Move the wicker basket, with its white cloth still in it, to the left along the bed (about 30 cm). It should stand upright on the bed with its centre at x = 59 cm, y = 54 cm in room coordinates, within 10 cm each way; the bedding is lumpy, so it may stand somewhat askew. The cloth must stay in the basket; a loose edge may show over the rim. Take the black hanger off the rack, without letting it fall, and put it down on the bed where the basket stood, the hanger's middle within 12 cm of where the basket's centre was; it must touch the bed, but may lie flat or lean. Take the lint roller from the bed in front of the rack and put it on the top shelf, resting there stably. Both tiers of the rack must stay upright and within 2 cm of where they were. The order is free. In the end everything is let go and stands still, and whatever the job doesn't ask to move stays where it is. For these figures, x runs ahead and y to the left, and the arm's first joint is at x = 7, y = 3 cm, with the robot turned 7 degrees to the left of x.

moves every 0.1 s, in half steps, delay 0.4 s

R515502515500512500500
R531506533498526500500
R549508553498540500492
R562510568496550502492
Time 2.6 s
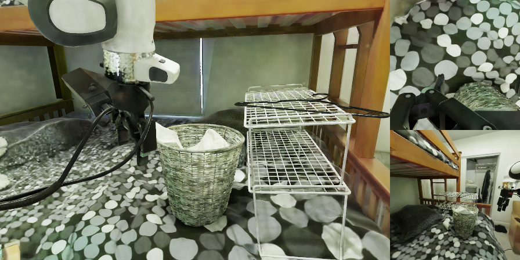C517 R464555372488598518438478576088e373454303

R571514575496554502490
R575514578496558502500
R579516578496558502491
R579514576496560502500
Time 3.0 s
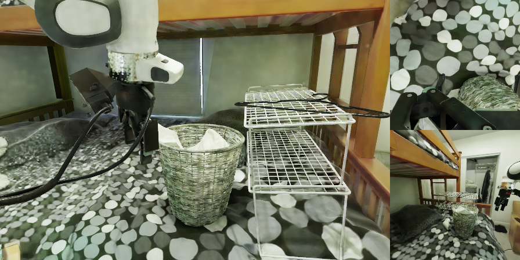C517 R467555376491598519448479583082e375453305

R579514576496560504493
R573512571496556504500
R559510556498542502500
R552510547498538502496
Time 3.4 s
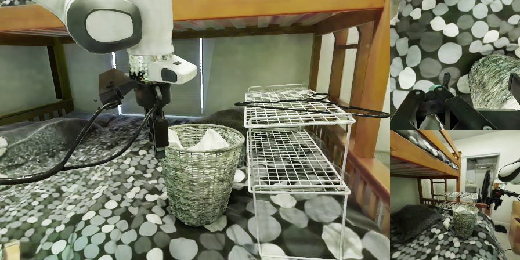C517 R475557385495598519468481593074e382451312

R547508539498534500495
R543504534498532500495
R539504530496528500500
R532502521496520498500
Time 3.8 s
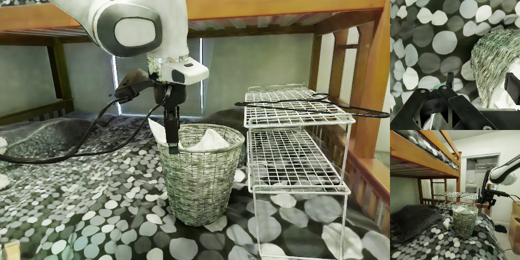C517 R485558396499598518496482598067e392451322

R529504517496516498500
R527502515496516498500
R525502512496516498500
R525502512496514498500
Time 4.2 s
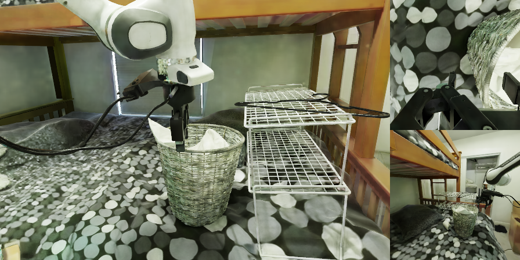C517 R489559401500598517510483598062e397451326

R525502514498514498500
R523502510498512498500
R518502506498510498500
R514502503498506498500
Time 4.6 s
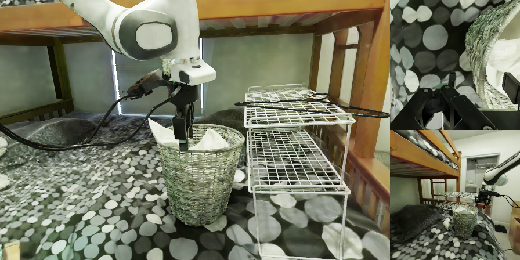C517 R491560403501599517516484597062e399452328

R512502501
R510500499
R510500499
R506500499
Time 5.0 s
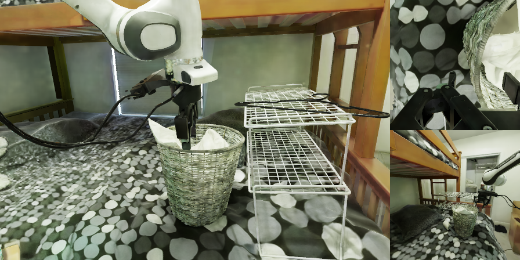C517 R493560405502599516521484596062e401452329

R504500500
hold
hold
hold
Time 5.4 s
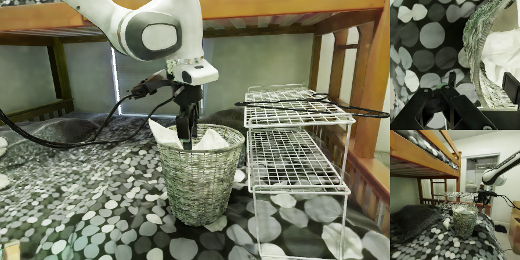C517 R494560405502599516522484596062e402452329

hold
R495524506498500498494
R491548511498500498494
R491568515498500498491
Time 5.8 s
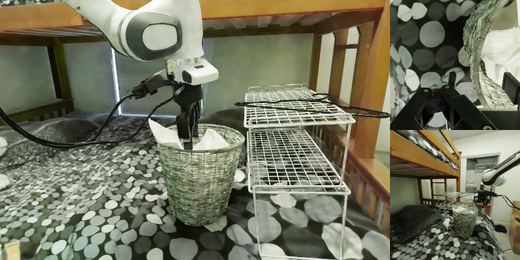C517 R495560405503599516522484596062e402452330

R489580513500500500495
R491578509500500500490
R491574505500500500494
R492550503500500500460
R490528501500500500460
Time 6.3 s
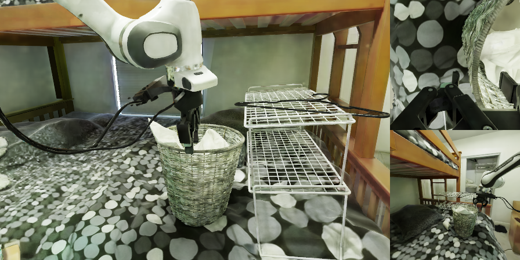C517 R495565407504599515522484596053e404453332

R488510499500500500460
R488500499500500500469
R488496499500500500478
R488496499500500500488
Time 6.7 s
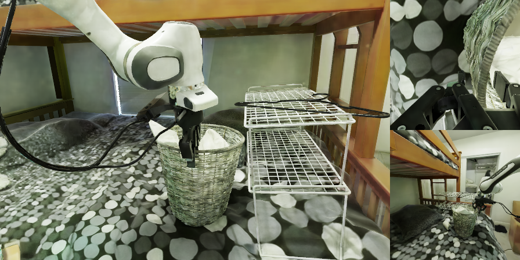C517 R495575408504599515522485596036e409454335

R488496497500500500489
R488496497502500500489
R490498497502500500489
R492498495
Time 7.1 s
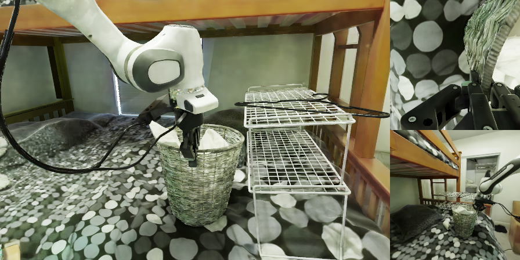C517 R495576408504599514522485596011e410455336

R494498495
R494498495
R496498496
R491480493
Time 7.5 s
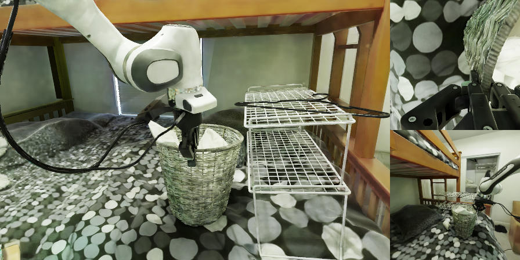C517 R494576409504599515522485596011e409455336

R485460491
R477440490
R471422487
R471414485
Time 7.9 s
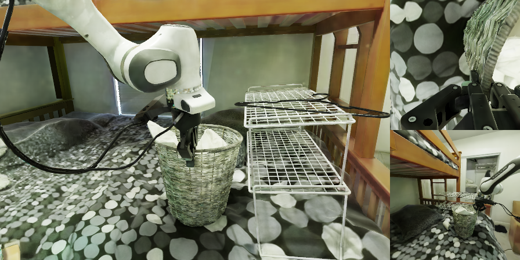C517 R494576408504599515523485596011e409454335

R471410485
R481430490
R490452495
R498472498
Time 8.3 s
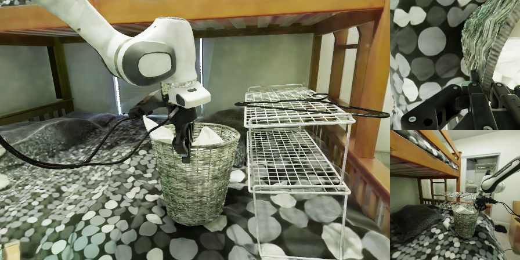C517 R490571407504599515522485596011e404453332

R504484502
R506486503
R508484505
R508484505
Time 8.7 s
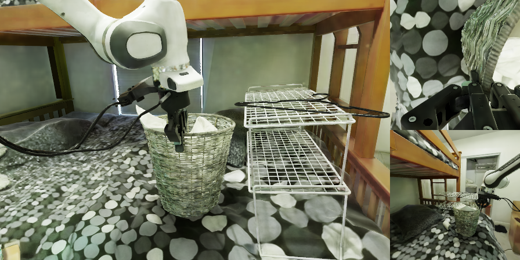C517 R487563405504599515521484596011e398451328

R507484507
R507486507
R506492505
R504498502
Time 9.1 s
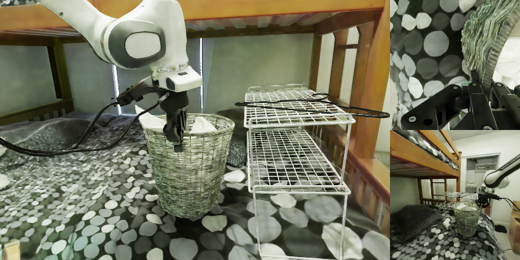C517 R486563404504599515522485596011e397451327

hold
R502504500
R502504500
R502504500
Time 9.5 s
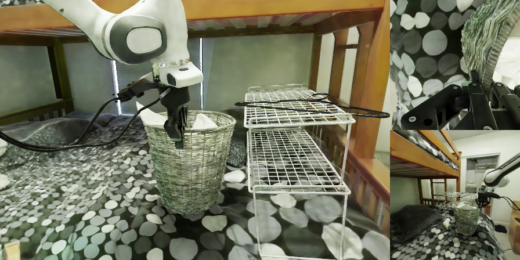C517 R487561405504599515522484596011e397451327

R502504500
R502504500
R502504500
R502504500
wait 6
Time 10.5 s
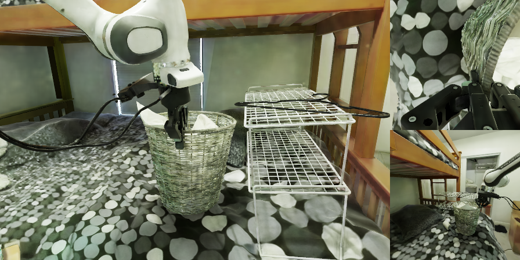C517 R487561405504599515523484596011e397451327

R480484520
R460472536
R454468540
R439462548
R431458550
R425456553
R436462540
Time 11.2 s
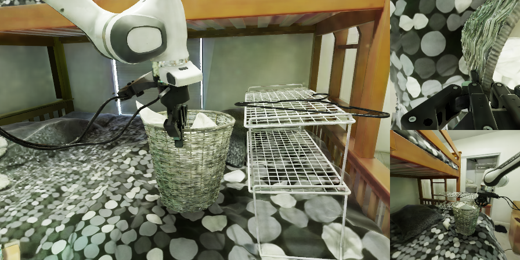C517 R486560408504599515522484596011e397451327

R437470544
R437476548
R434482558
R445486549
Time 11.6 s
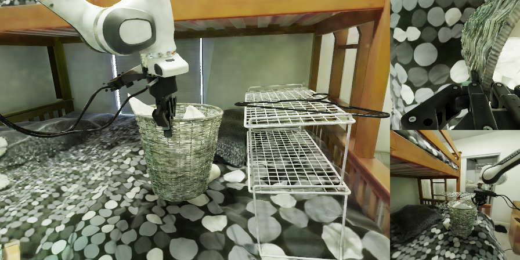C517 R479556415503599516522484596011e395451327

R445490553
R446494557
R444496565
R456500556
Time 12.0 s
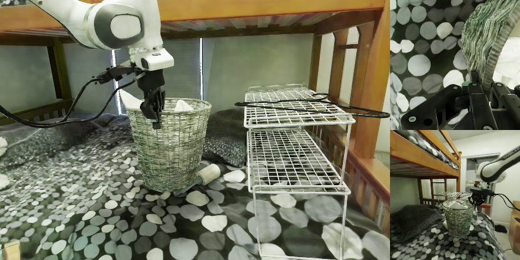C517 R470553423503599516522483596011e392451327

R456504560
R458508562494500497490
R453508572494500497490
R462508561
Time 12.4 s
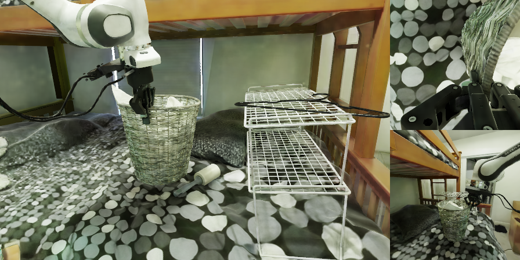C517 R460552433503598517522483596011e392451329

R462512565
R461518567
R459522574
R466520563
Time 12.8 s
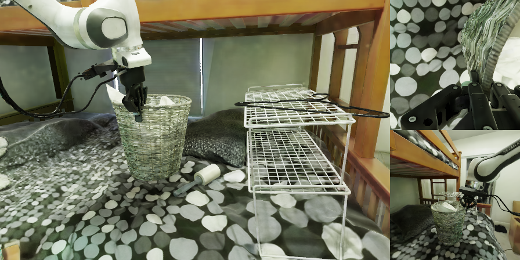C517 R453552443503599516522483596011e394452333

R465526569
R467530573
R464534581
R471530572
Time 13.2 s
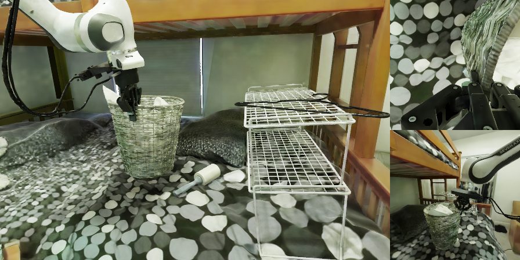C517 R447554451502599516522484596011e397453337

R471540574
R471548576503502494490
R473550574503502494490
R478560560503500494490
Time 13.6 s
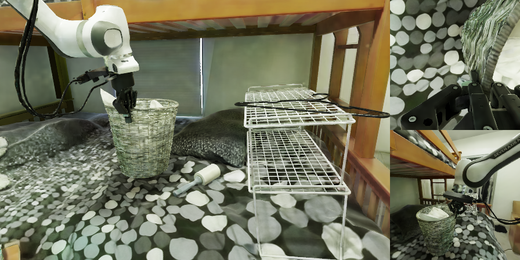C517 R440558460502599514522486597011e401455344

R485568547
R495564532505500494490
R500560520505500494490
R503538514505500494490
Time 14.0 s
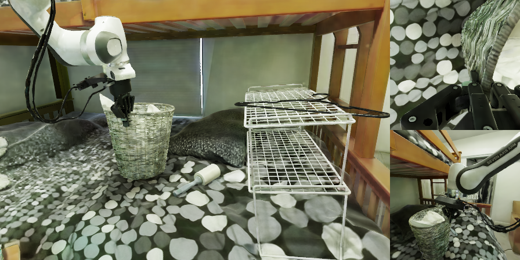C517 R436563468502599513523487596011e405458350

R499522508
R497520506501500494534
R498520504501500494534
R498520504500500496533
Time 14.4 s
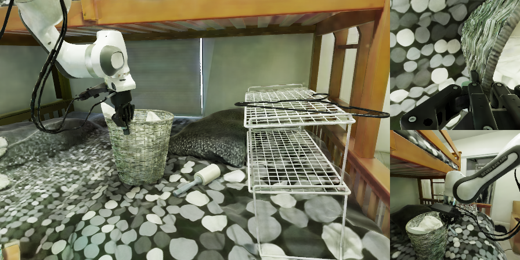C517 R434572473502599514523486596011e408462356

R498522500500500496524
R496522498498500496515
R499518494498500498505
R499510494
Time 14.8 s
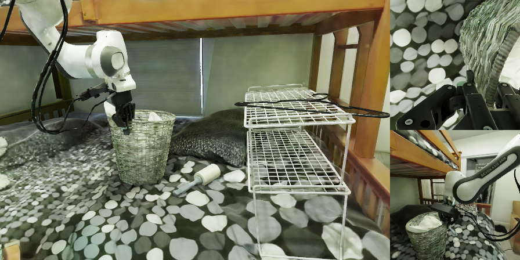C517 R434572474502599515523485596025e409462356

R501504492
R501500492
R501498492
R499498492
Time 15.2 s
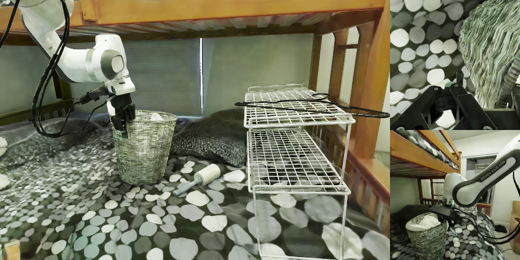C517 R434575475504599515523485596045e409463358

R499498494
R499496494
R499462490
R497426486
R510386477500500500505
R521356468498500502505
R537358465
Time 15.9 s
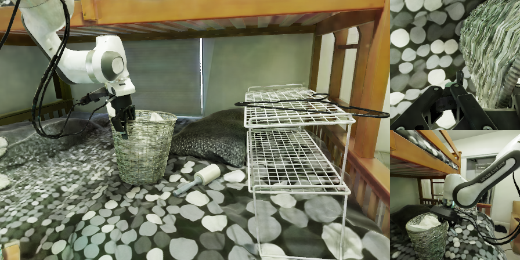C517 R434576474504599515523485596045e409462357

R551370469498496504500
R538416482497494506500
R519458492497494506500
R502486500495494508500
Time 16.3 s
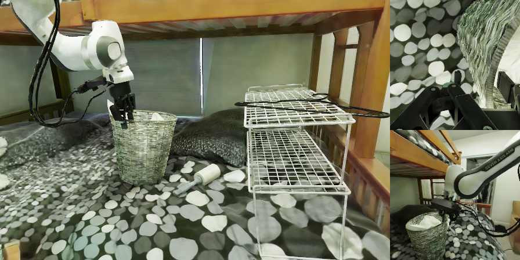C517 R436562472506599516524483596050e405459352

R491498505495494508500
R491498505495494508500
R491498507497494508500
R493496509497494508500
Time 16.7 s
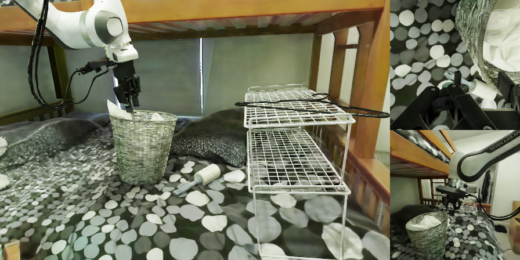C517 R443549469508598516525482595050e402456346

R495498512499496506500
R499500510
R499502506
hold
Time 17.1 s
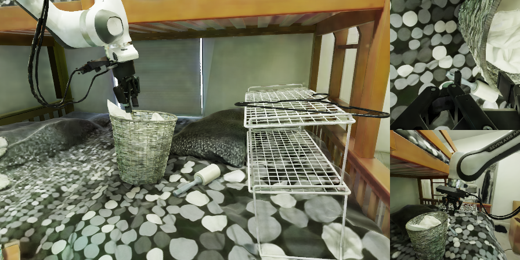C517 R442549468506599515524484596050e402456347

hold
hold
hold
hold
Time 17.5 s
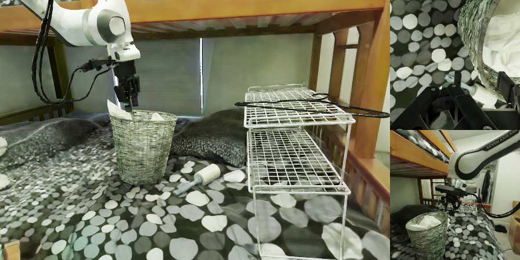C517 R442549469504599515522485596050e403457348

hold
hold
hold
hold
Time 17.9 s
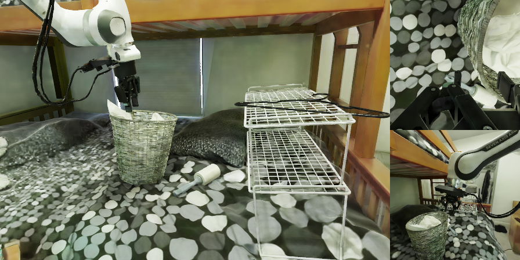C517 R442549469503599515523485596050e404457348

hold
R514494499e502500500
R554484503500508500500e515506509
R614472507502518500500e536516520
R684460506502528502500e561530534
R749458498502536502500e586546550
R797460480500542502500e607562561
R722480489500530502500e587554555
R730486474498532500500e593566555
R733486454496534498500e597574554
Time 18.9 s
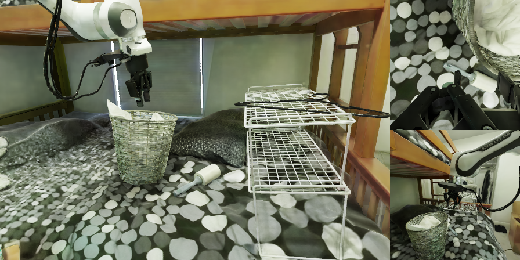C517 R457543468505599516531483594050e407458349

R756478424492540495500e604584550
R697486441494530495500e583570540
R685490431493528493500e579574538
R659494433491524493500e571572533
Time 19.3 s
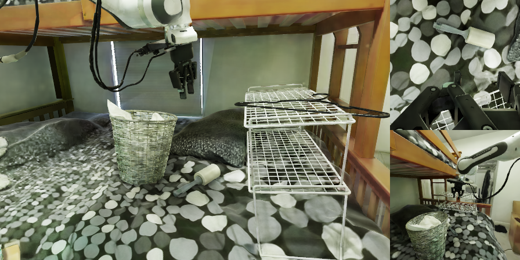C517 R495538461508599515548483586050e419464353

R643492433491522491500e565570530
R611496448493516491500e552560525
R569504474495510493500e534544521
R534508497494504495500
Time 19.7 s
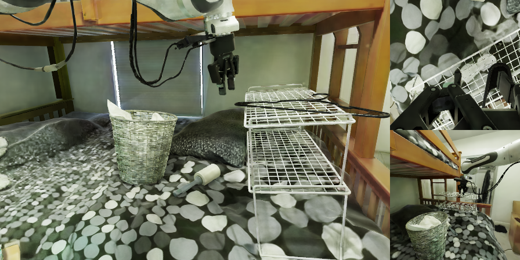C517 R526533447513599511562484577050e430472356

R513510511
R507510513
R505512511
R505512507
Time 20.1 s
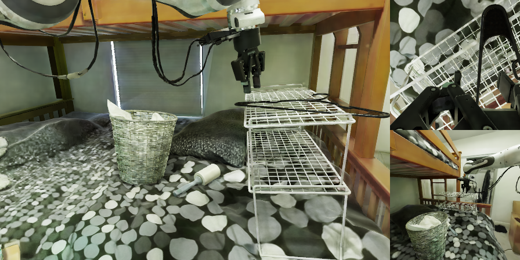C517 R541531438516598508568483571050e437477357

R506512505
R506508501
R506504499
R504500496
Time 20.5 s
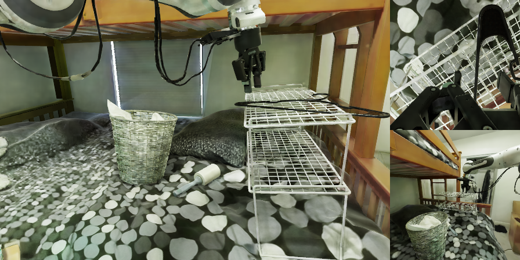C517 R541531439516598508568483571050e438478358

R502498496
R500496496
hold
hold
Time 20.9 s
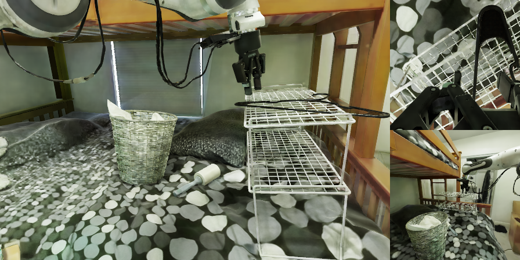C517 R542533439517598506568484572050e438480359

hold
hold
R497520512497502506480
R496538524495502510480
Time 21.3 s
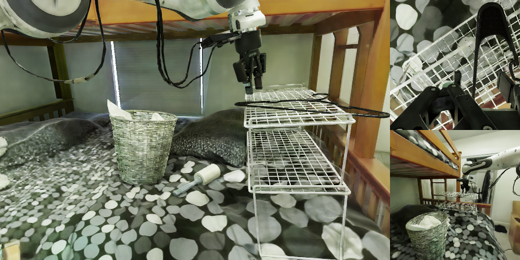C517 R543533439517598506568484572050e438480360

R501550528495500508484
R509558529497500506494
R512550523
R513538513
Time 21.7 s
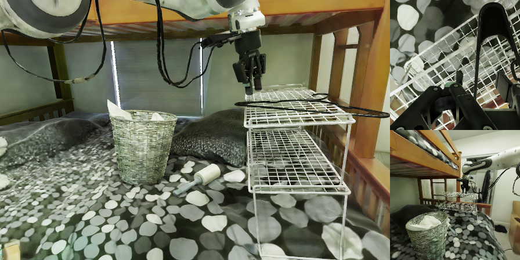C517 R542533439516599505569486571041e439481360

R511526509
R509518507
R509518507
R509518507
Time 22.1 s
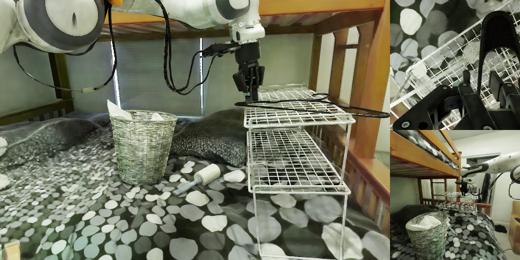C517 R542541442513599502569490571030e441487363

R509516507
R509514507
R509514507
R509514507
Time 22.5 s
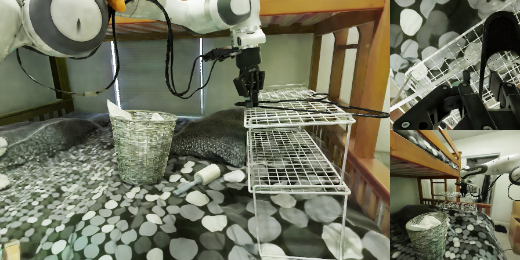C517 R542544442512599501569491571030e442488364

R509514507504500496470
R509514507504500498470
R506516503504500498473
R504516500502500500483
R500500500500500500493
R500500500500500500494
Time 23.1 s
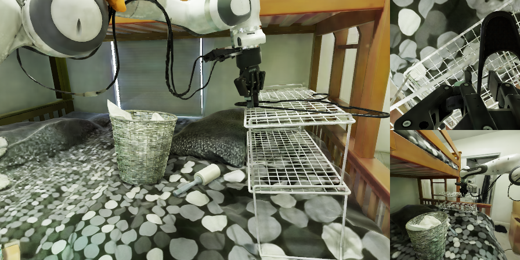C517 R543544442513599502569490571022e442488364

R500500500500500500494
R500500500500500500494
R500506500
R502510500502498500494
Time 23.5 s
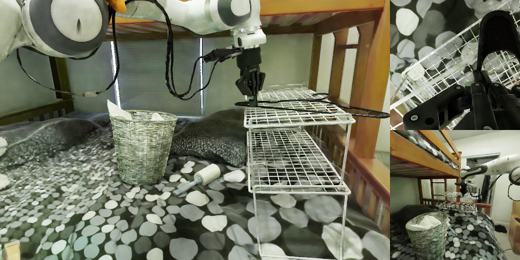C517 R543544443513599502569489571006e442488364

R502510500
R502510500
R498492502502494500494
R493476505500492500494
R482454498500490500494
R469432489500488500494
R460414480500490500495
R449404471500490502495
R449424471498492504495
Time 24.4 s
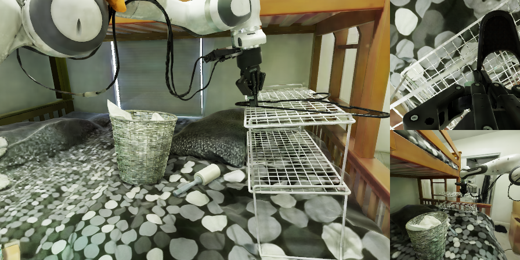C517 R543544443514599503569488571006e442488364

R454448473497492506495
R462470480497494506495
R469484485497494506495
R473486487497494506495
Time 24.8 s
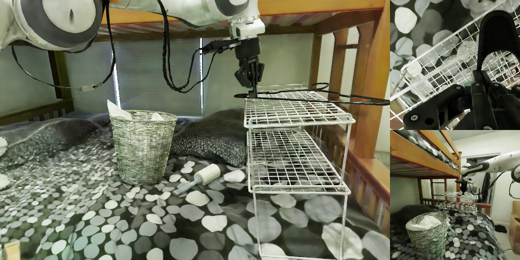C517 R542536442516599505568486572006e440485363

R475484490498494504495
R477480490498494504495
R483482490
R491488493
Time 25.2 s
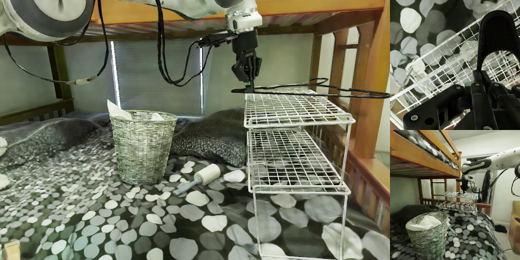C517 R540533441515599504567487573006e438481361

R498496498
R502504500
R504508502
R506506503
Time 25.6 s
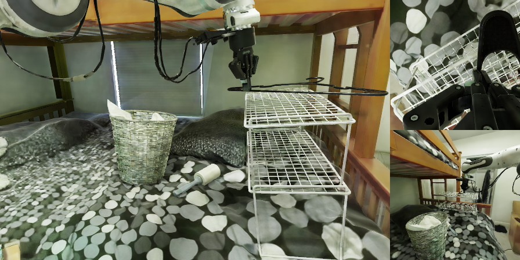C517 R537531440514599504566488574006e437480360

R506502503
R508500505
R506500505
R505500507
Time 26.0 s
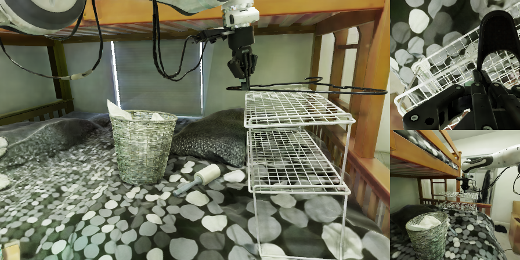C517 R536530439513599503565489575006e436479360

R505500507
R505500507
R506500505
R506500505
R476500498
R449500491
R437500488
R412498473
R395494464
R382494456
R398496458498506500494
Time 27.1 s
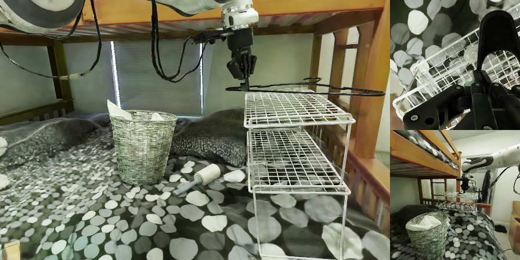C517 R536531440513599504565489575006e436478359

R396498454498506500494
R394502452498506500494
R388504451498508498494
R408504457500508498494
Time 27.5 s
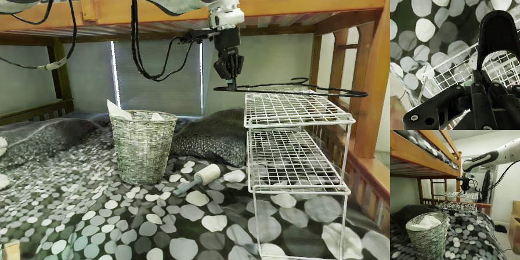C517 R526531440512599505564488576006e429470355

R404502457500506498494
R402502454500506496494
R394502452500506496494
R412502457500506496494
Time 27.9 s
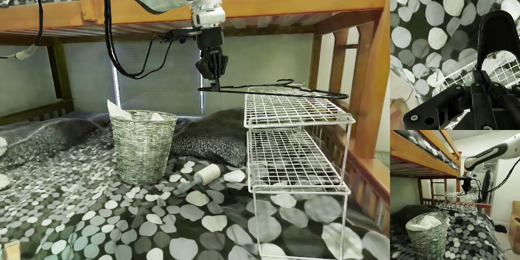C517 R512530436511599504564490576006e419462348

R408502457500506496494
R406502455500508496494
R398504456500508498494
R415504460500506496494
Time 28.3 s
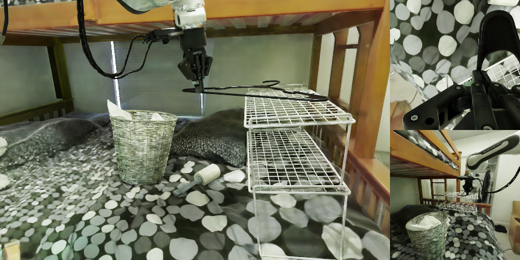C517 R500530434510599504564490576006e411457342

R413510462500506496494
R411516461500506496494
R403522461500508498495
R421518466502508498495
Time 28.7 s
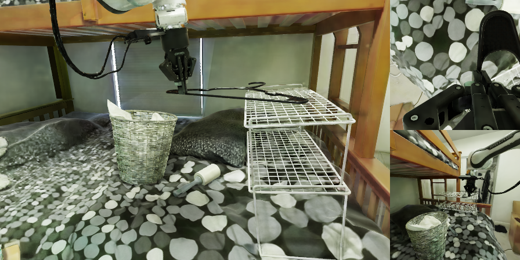C517 R488530430510599503564491576006e404454336

R423528468502508498495
R422538470504508498495
R414550474504508500495
R428540477504506500495
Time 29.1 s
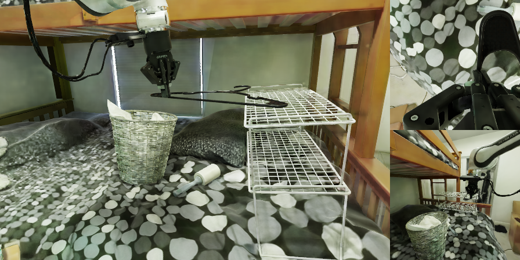C517 R476532428510600502564492576005e397452331

R433550482504506500495
R441560484504508500495
R441574488504508500495
R451560487504508500495
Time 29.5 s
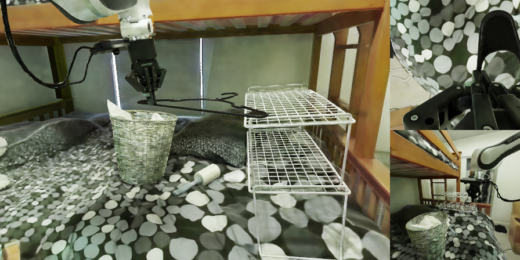C517 R466538426510600501564493576005e392451327

R461566492504508502495
R468572497504508502495
R472584501504508502495
R478572504504508502495
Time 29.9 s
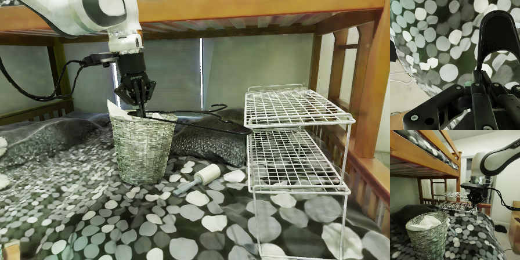C517 R458546425509600501564493576005e390451326

R483578508504508502495
R489582513502508502495
R492592515502508504495
R495576514502506502495
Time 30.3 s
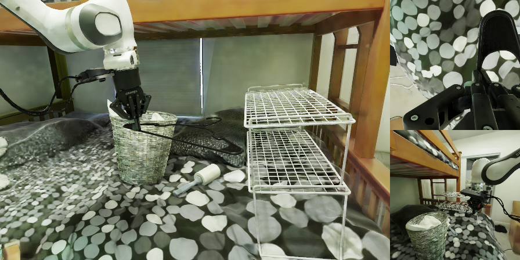C517 R454556425508600502565494576005e391451327

R499580514502506502495
R501582514502506502495
R500592516500506502495
R501574512500506500495
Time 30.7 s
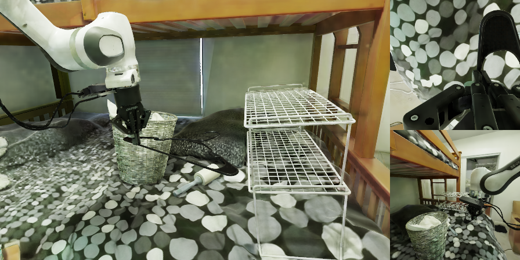C517 R453568427506600502566494575005e395452332

R503580512500506500495
R505582515500506500495
R506590517500506500495
R507572515
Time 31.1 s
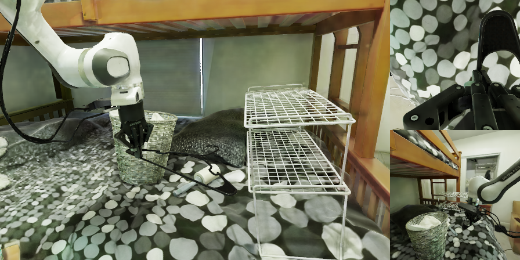C517 R453580430504600502566496575005e400454338

R508576517
R510580521
R514588523498506500495
R512574519498506500495
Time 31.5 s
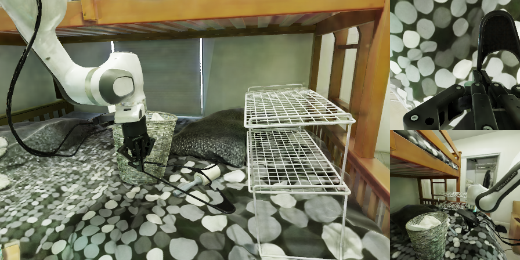C517 R452592431502600502566497575005e406457345

R514578519
R516584520
R516586518
R513592515
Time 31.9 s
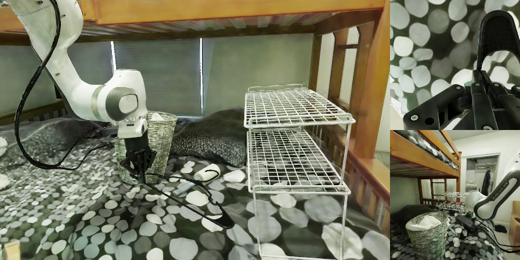C517 R452603433501600502567498575005e412461352

R513594513498504498495
R513580509
R513564507
R514550505498504496495
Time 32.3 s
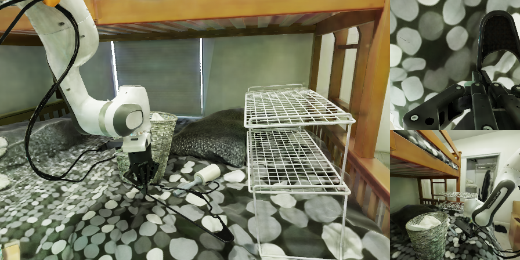C517 R453615436500600502567498574005e418467359

R512540503498504496495
R512526503499504494495
R510516501501504494495
R510508501501504494522
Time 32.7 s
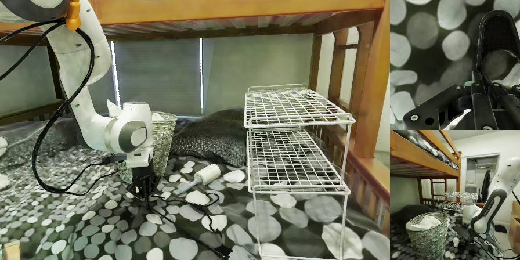C517 R453626437499600502567499574005e423474366

R508504499500504496522
R508504497498504496521
R508504497498504496512
R506504497
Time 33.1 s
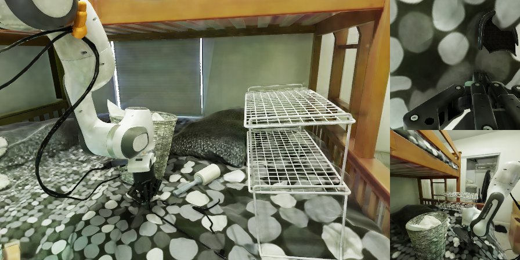C517 R453630437499600502567499574006e424476368

R504502498
hold
hold
hold
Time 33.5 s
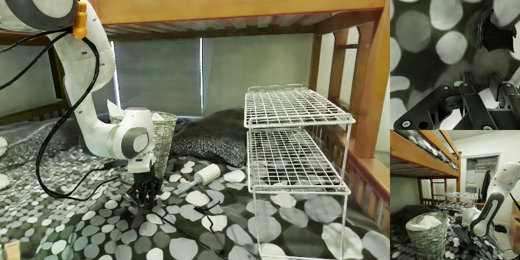C517 R454630437500600502568499573028e424477368

hold
hold
hold
R500470500500496500514
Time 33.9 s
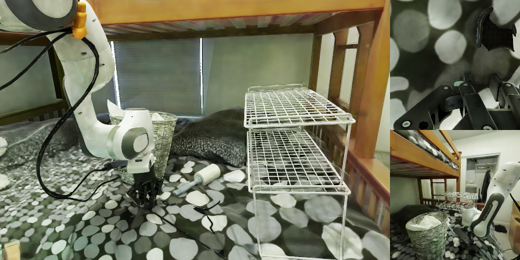C517 R454630437501600501568498573028e424477369

R502442498502492498514
R506428499504476496521
R509422493507460495512
R506430484509450495519
R504442476508446497511
R504454474511444495516
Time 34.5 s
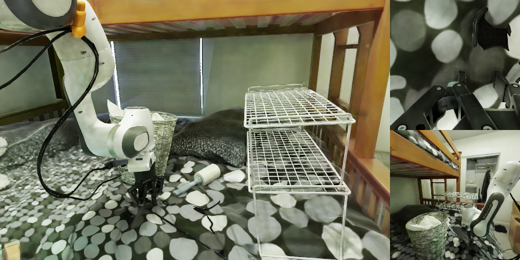C517 R455628438502600503568496574041e423476368

R504462476511442495509
R504466478511442493515
R504468480511442493507
R504466482513442493513
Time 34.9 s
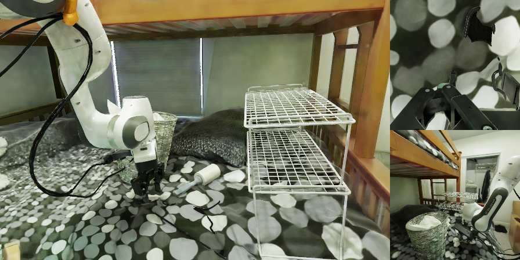C517 R458620440505600508550491586060e423472363

R506466482513442493507
R504468482511448493510
R504472482509452493505
R498476482507466495500
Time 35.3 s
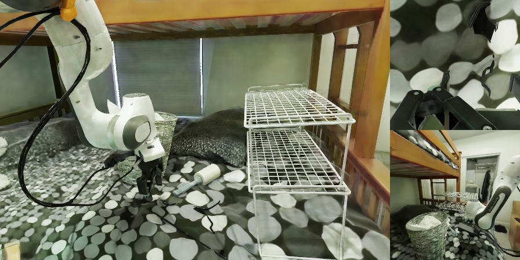C517 R461617440505599515526484595077e425470359

R494480483502478496500
R491484485502488498500
R489486485500492498500
R491486485500492498500
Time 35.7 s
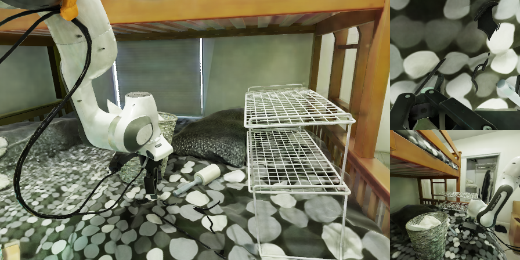C517 R463614440504598521503478598088e429469354

R492486483500494498500
R495486485
R497488488
R499492494
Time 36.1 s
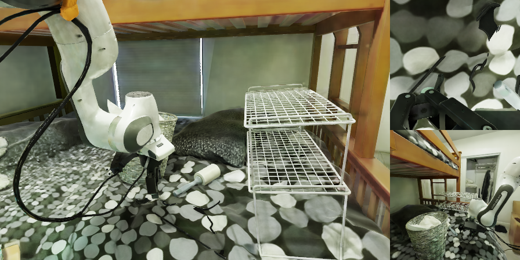C517 R463614440503597523498477597088e429469353

hold
hold
R500504504
R500504504
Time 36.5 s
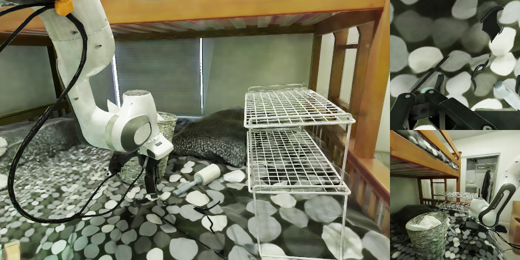C517 R462613438503597523495477597088e428468352

R500504504
R500504504
R500504504
R500504504
R500504504
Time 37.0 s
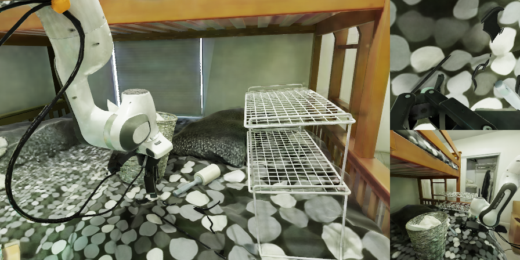C517 R462612437504597523495478597088e428467351

R500504504
R503504508e506506503
R512502517500494500500e511510507
R529500533500488500500e519518512
R547498553502480498500e528526519
R566498569500474498500e536538526
R579502580500468498500e545548532
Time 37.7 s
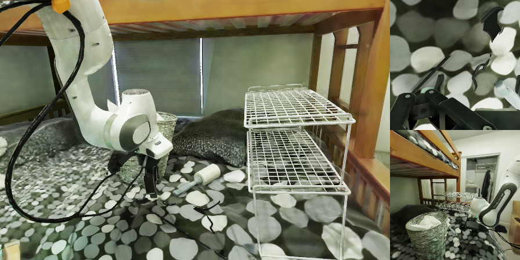C517 R462612437504597523495478597088e428467351

R590504589500464498500e550558539
R597506596500460498500e554566543
R601508598502456498500e554574545
R603508598502454498500e554582549
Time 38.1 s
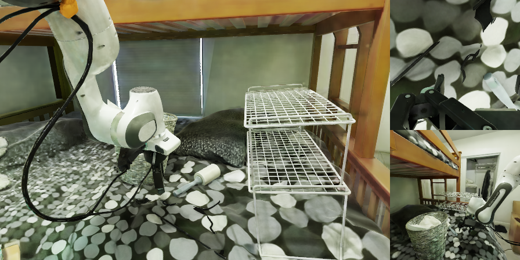C517 R468610443503597525485475596088e430470353

R601510596504452498500e552586549
R600510592506450497500e548590549
R592510585508452497500e544590546
R585510579508454497500e538588544
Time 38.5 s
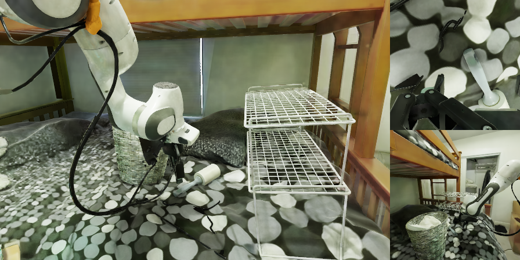C517 R480608456500596528466473590088e436476357

R578510570508456497500e532586541
R568510561508460497500e526580539
R557508552508466497500e521570534
R547508539506472497500e515560528
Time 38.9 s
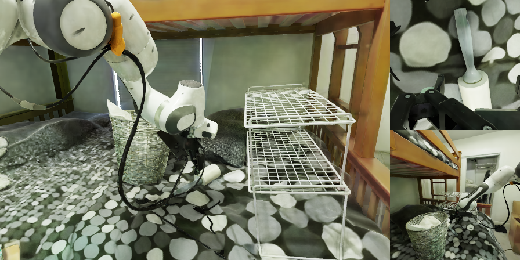C517 R493608468495594533445470578088e442486362

R534510527502480496500e510546521
R523510514498488498500e506532517
R514510505496494500500
R510508499496496500500
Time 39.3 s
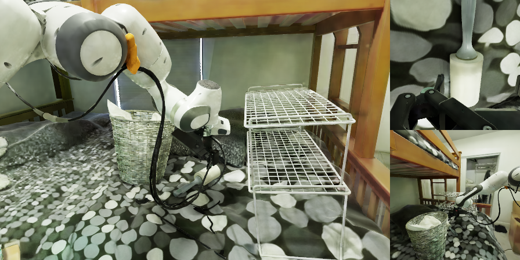C517 R501607476490592538431466564088e446495365

R509506495494498501500
R509506493494498501500
R509506495
R506506497
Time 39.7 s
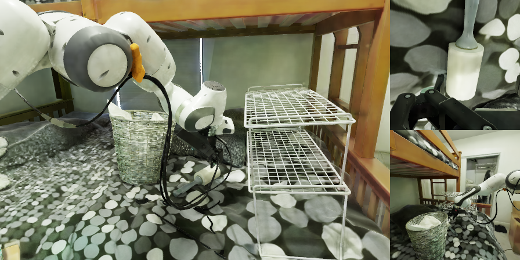C517 R503608480489591540427466559088e447499367

R504504498
hold
hold
hold
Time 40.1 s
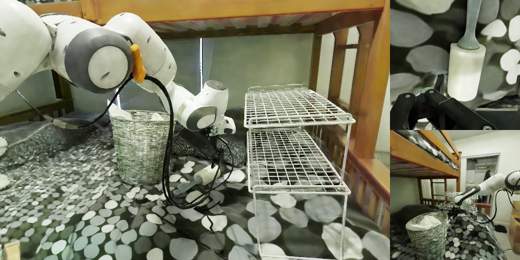C517 R504608479488592538426466558088e447500368

hold
hold
R499528506494506499500
R500556516488514501500
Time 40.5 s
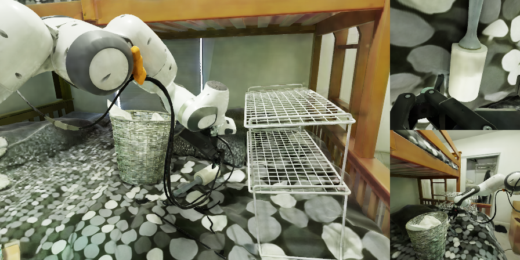C517 R504608479488592537426467559088e447501368

R500562520488514501500
R497576532492514499495
R497584536496510500495
R503564528498508500500
R508552525500508500500
R512540521500508498500
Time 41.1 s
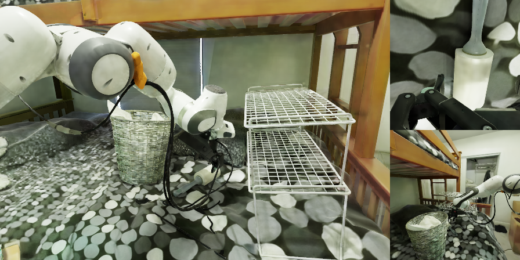C517 R504614480489594533428469562087e446504371

R510534519500506498500
R506536521
R504526517
R505518513
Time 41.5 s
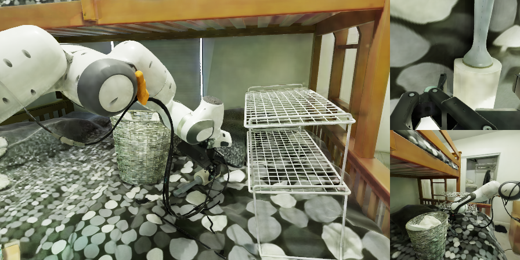C517 R502624483489594532429470564083e446513375

R505508507502506500460
R508502505500506500460
R506500503500506500460
R506502503500506500460
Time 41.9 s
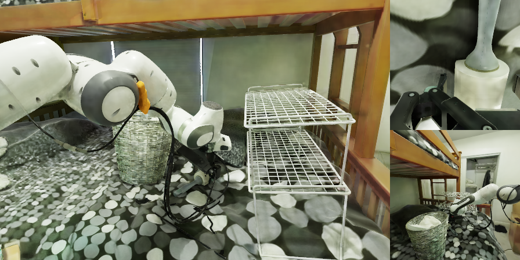C517 R502629485489594532429470564083e446517377

R502504500500504500460
R502502500500504500460
R502502500500502500460
hold
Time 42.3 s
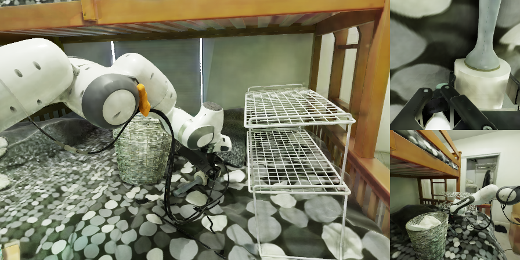C517 R503629486490594532430470565062e446519377

hold
hold
hold
R499478494
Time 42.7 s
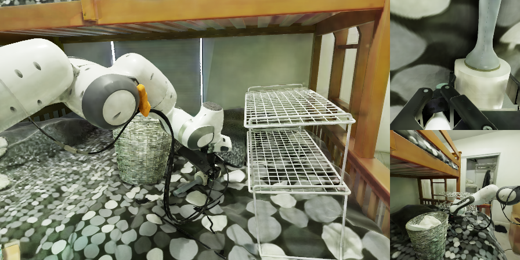C517 R503629486490594532431470566062e446519377

R497452486
R490428455
R483406426
R473402405
R462404398
R458426418
R458450440
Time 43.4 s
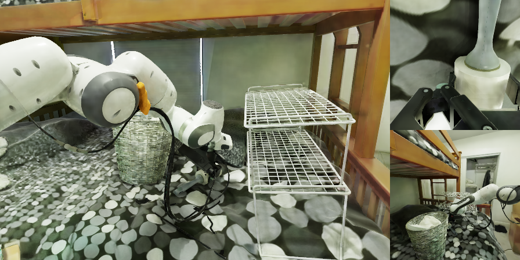C517 R504626485491594532431471566062e446516376

R459468462502494502490
R464480478504494502490
R469482485506496503490
R475480488506496501490
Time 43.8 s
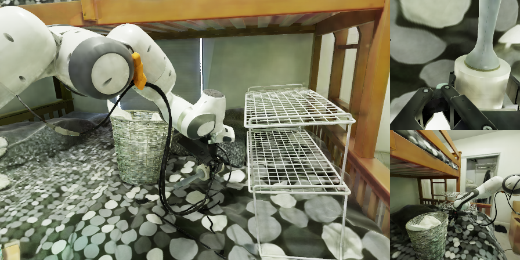C517 R505617476492595531432472568062e446503371

R477482486
R478490482
R479502484
R485512491
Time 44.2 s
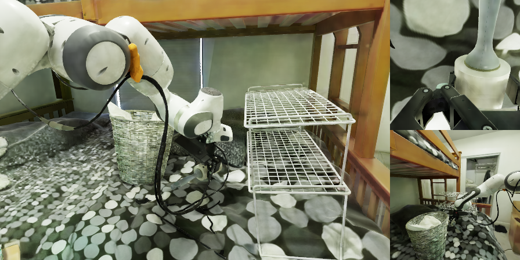C517 R503615474492594532432472567062e446499369

R492514497
R498512502
R503506506
R505502507
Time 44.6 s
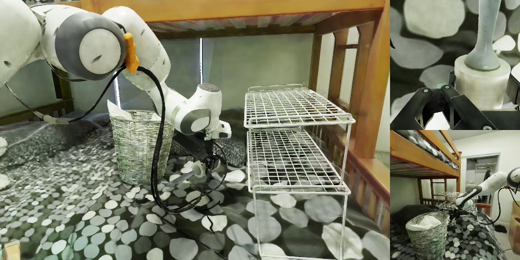C517 R501611472491594533431471566062e445495367

R507502509
R505502509
R505502507
R505502507
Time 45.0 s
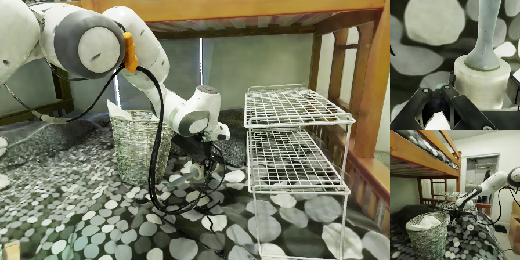C517 R499613471491594532431471566062e445494367

R505502507
R505502507
R503504506
R502504504
R500504502
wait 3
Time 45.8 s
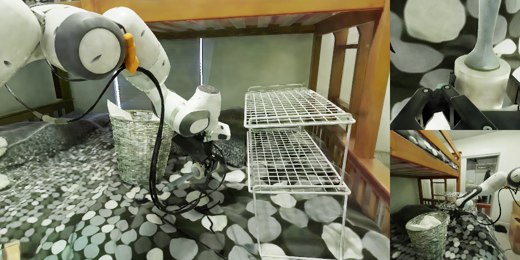C517 R500613471491594533431470566062e445495367

hold
hold
hold
hold
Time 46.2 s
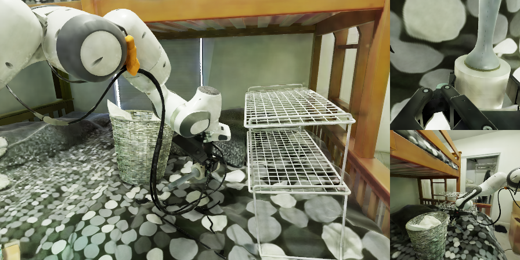C517 R500613472491594533431470566062e445495367

R503468490500506502490
R508436483500512502490
R511392473500522502490
R514358459500528504490
R509338447498532504490
R504334434495534506490
R503338426495536506490
R503344424495538506490
R505350424495540506490
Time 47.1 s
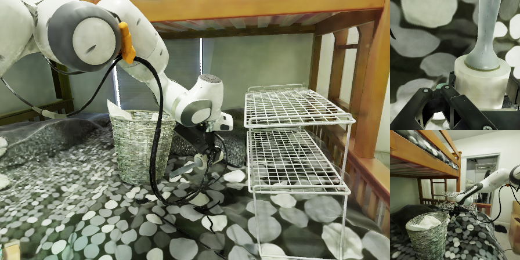C517 R504600473494593536436468570062e443490364

R507354424495540506490
R511356427495540506490
R513356429497540506490
R521358430497542506490
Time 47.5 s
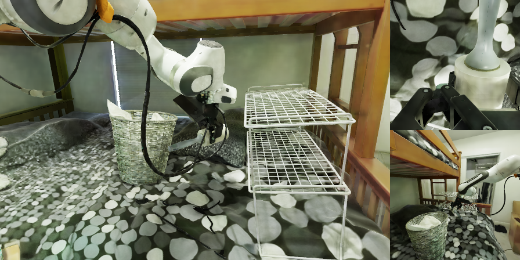C517 R508576468498592538448466579062e436477358

R529360430497542506490
R551374429499544506490
R573384427500544504490
R585418430500540504490
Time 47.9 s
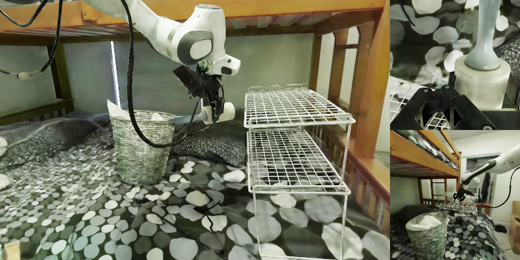C517 R511554462503593538463466586062e429468352

R591448434498536504490
R590470442498532504490
R568486460496524504490
R572498467496522504490
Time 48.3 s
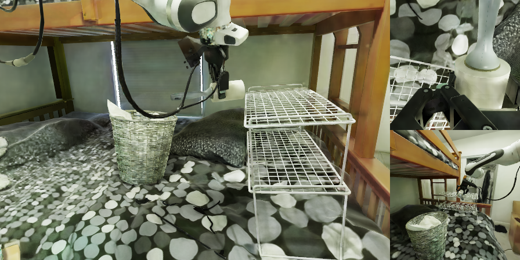C517 R517536454508592538479464591062e425464348

R580504465496522504490
R592504461498524502490
R578506465498520502490
R582504464498520502490
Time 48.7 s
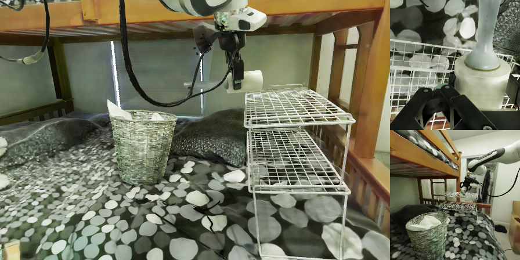C517 R530527445513592537493463593062e427465346

R584504462496520502490
R592502459496522502490
R578502465496520502490
R582508464498520502490
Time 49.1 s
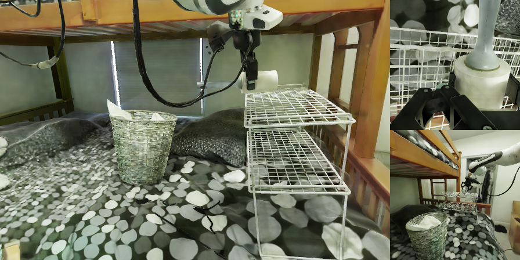C517 R540527440515592537501463593062e432468347

R586512462498522502490
R588514460498522502490
R576532465498520502490
R561546474496516502490
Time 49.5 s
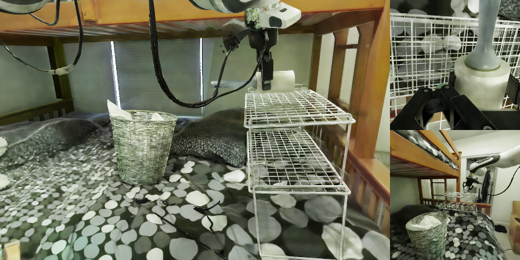C517 R550527436517592536508463592062e437472348

R540550484496512502490
R525544490496508502490
R519536494498508500490
R517530492498508498490
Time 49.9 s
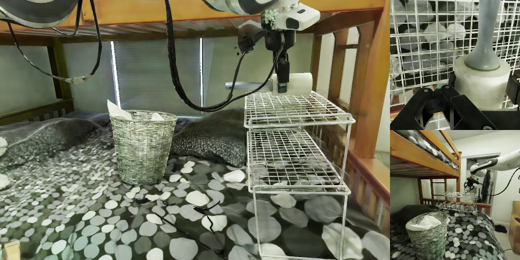C517 R561529431519592535515462591062e443478349

R515520491498508496490
R513516491498508496490
R511516491498506498518
R509516491498506498518
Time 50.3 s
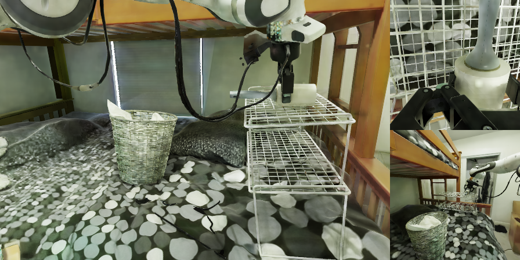C517 R563536430517593534517464592062e446481350

R509516491498506498518
R509514491498506498511
R507512491498506498500
R505510490
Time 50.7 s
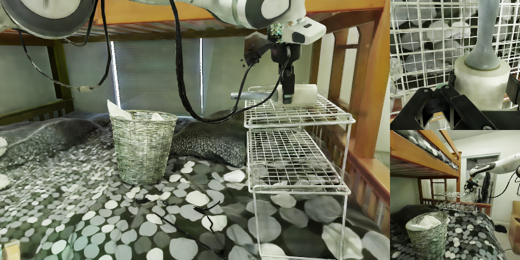C517 R564536430518592534517463591065e446481350

R501504492
R499500494
R498496496
R496496496
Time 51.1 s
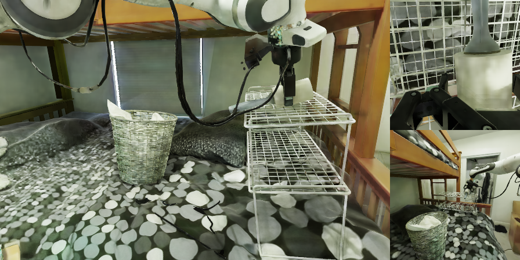C517 R565538430519592533518463591080e446482350

R496494498
R496494498
R489470489
R484444480
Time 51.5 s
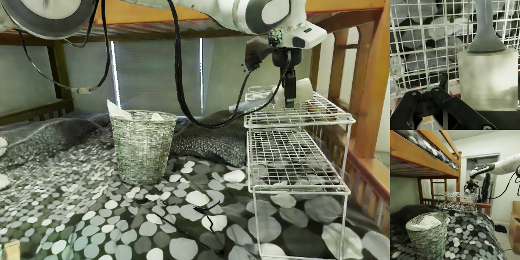C517 R565539429520592533519463591080e446481350

R475412467498500502506
R466390457498500504506
R464392454497500506506
R466402459
R474438473
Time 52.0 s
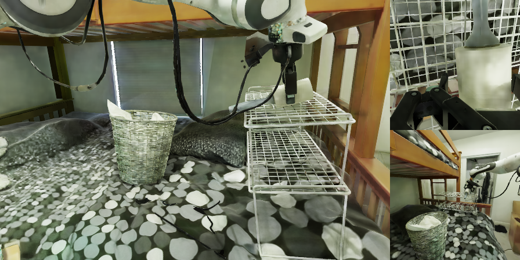C517 R565534429522592533519463591080e445480349

R485472489
R492496499
R496508504
R498510504
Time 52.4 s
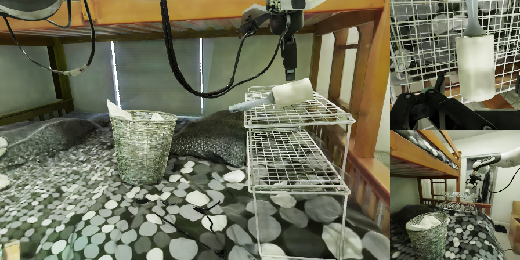C517 R561518422522592533520463591088e441474346

R498508504
R499506506
R503502506
R505498507
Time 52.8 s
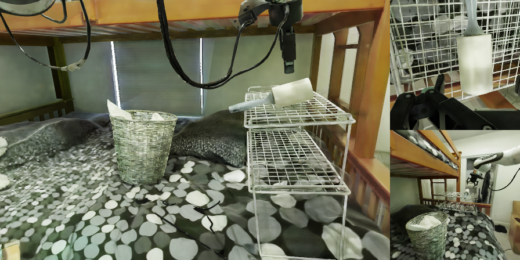C517 R560515421522592532520463591087e440473345

R505496507
R505496507
R501498506
R500498504
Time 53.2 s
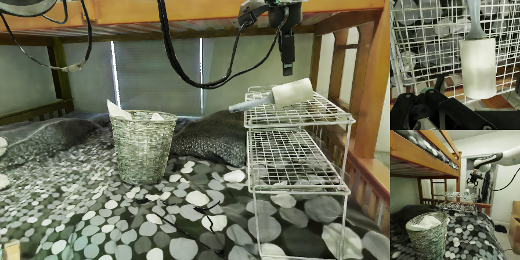C517 R559517421520593532520465591087e440473345

hold
hold
hold
hold
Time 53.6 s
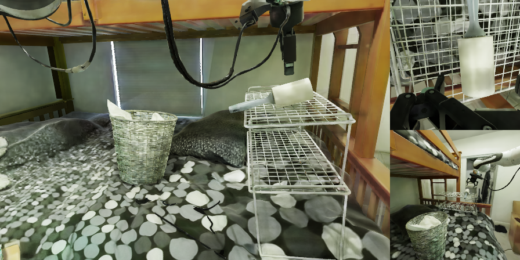C517 R560516421520593532520464591087e441474345

hold
hold
hold
hold
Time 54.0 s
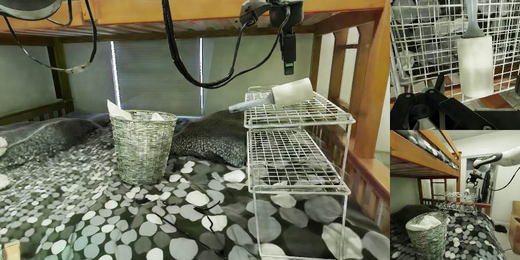C517 R560516421520593532520464591087e441474345

hold
hold
hold
hold
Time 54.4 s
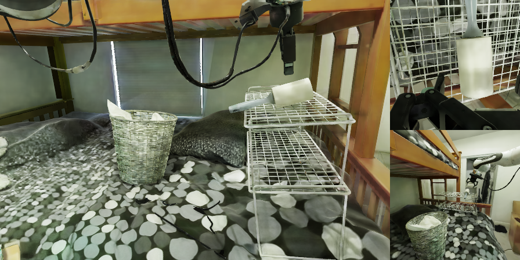C517 R560516422520593532520464591087e441474345

hold
hold
hold
hold
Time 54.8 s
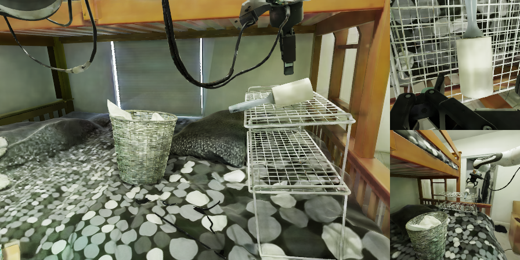C517 R560516422520593532520464591087e441474345

done
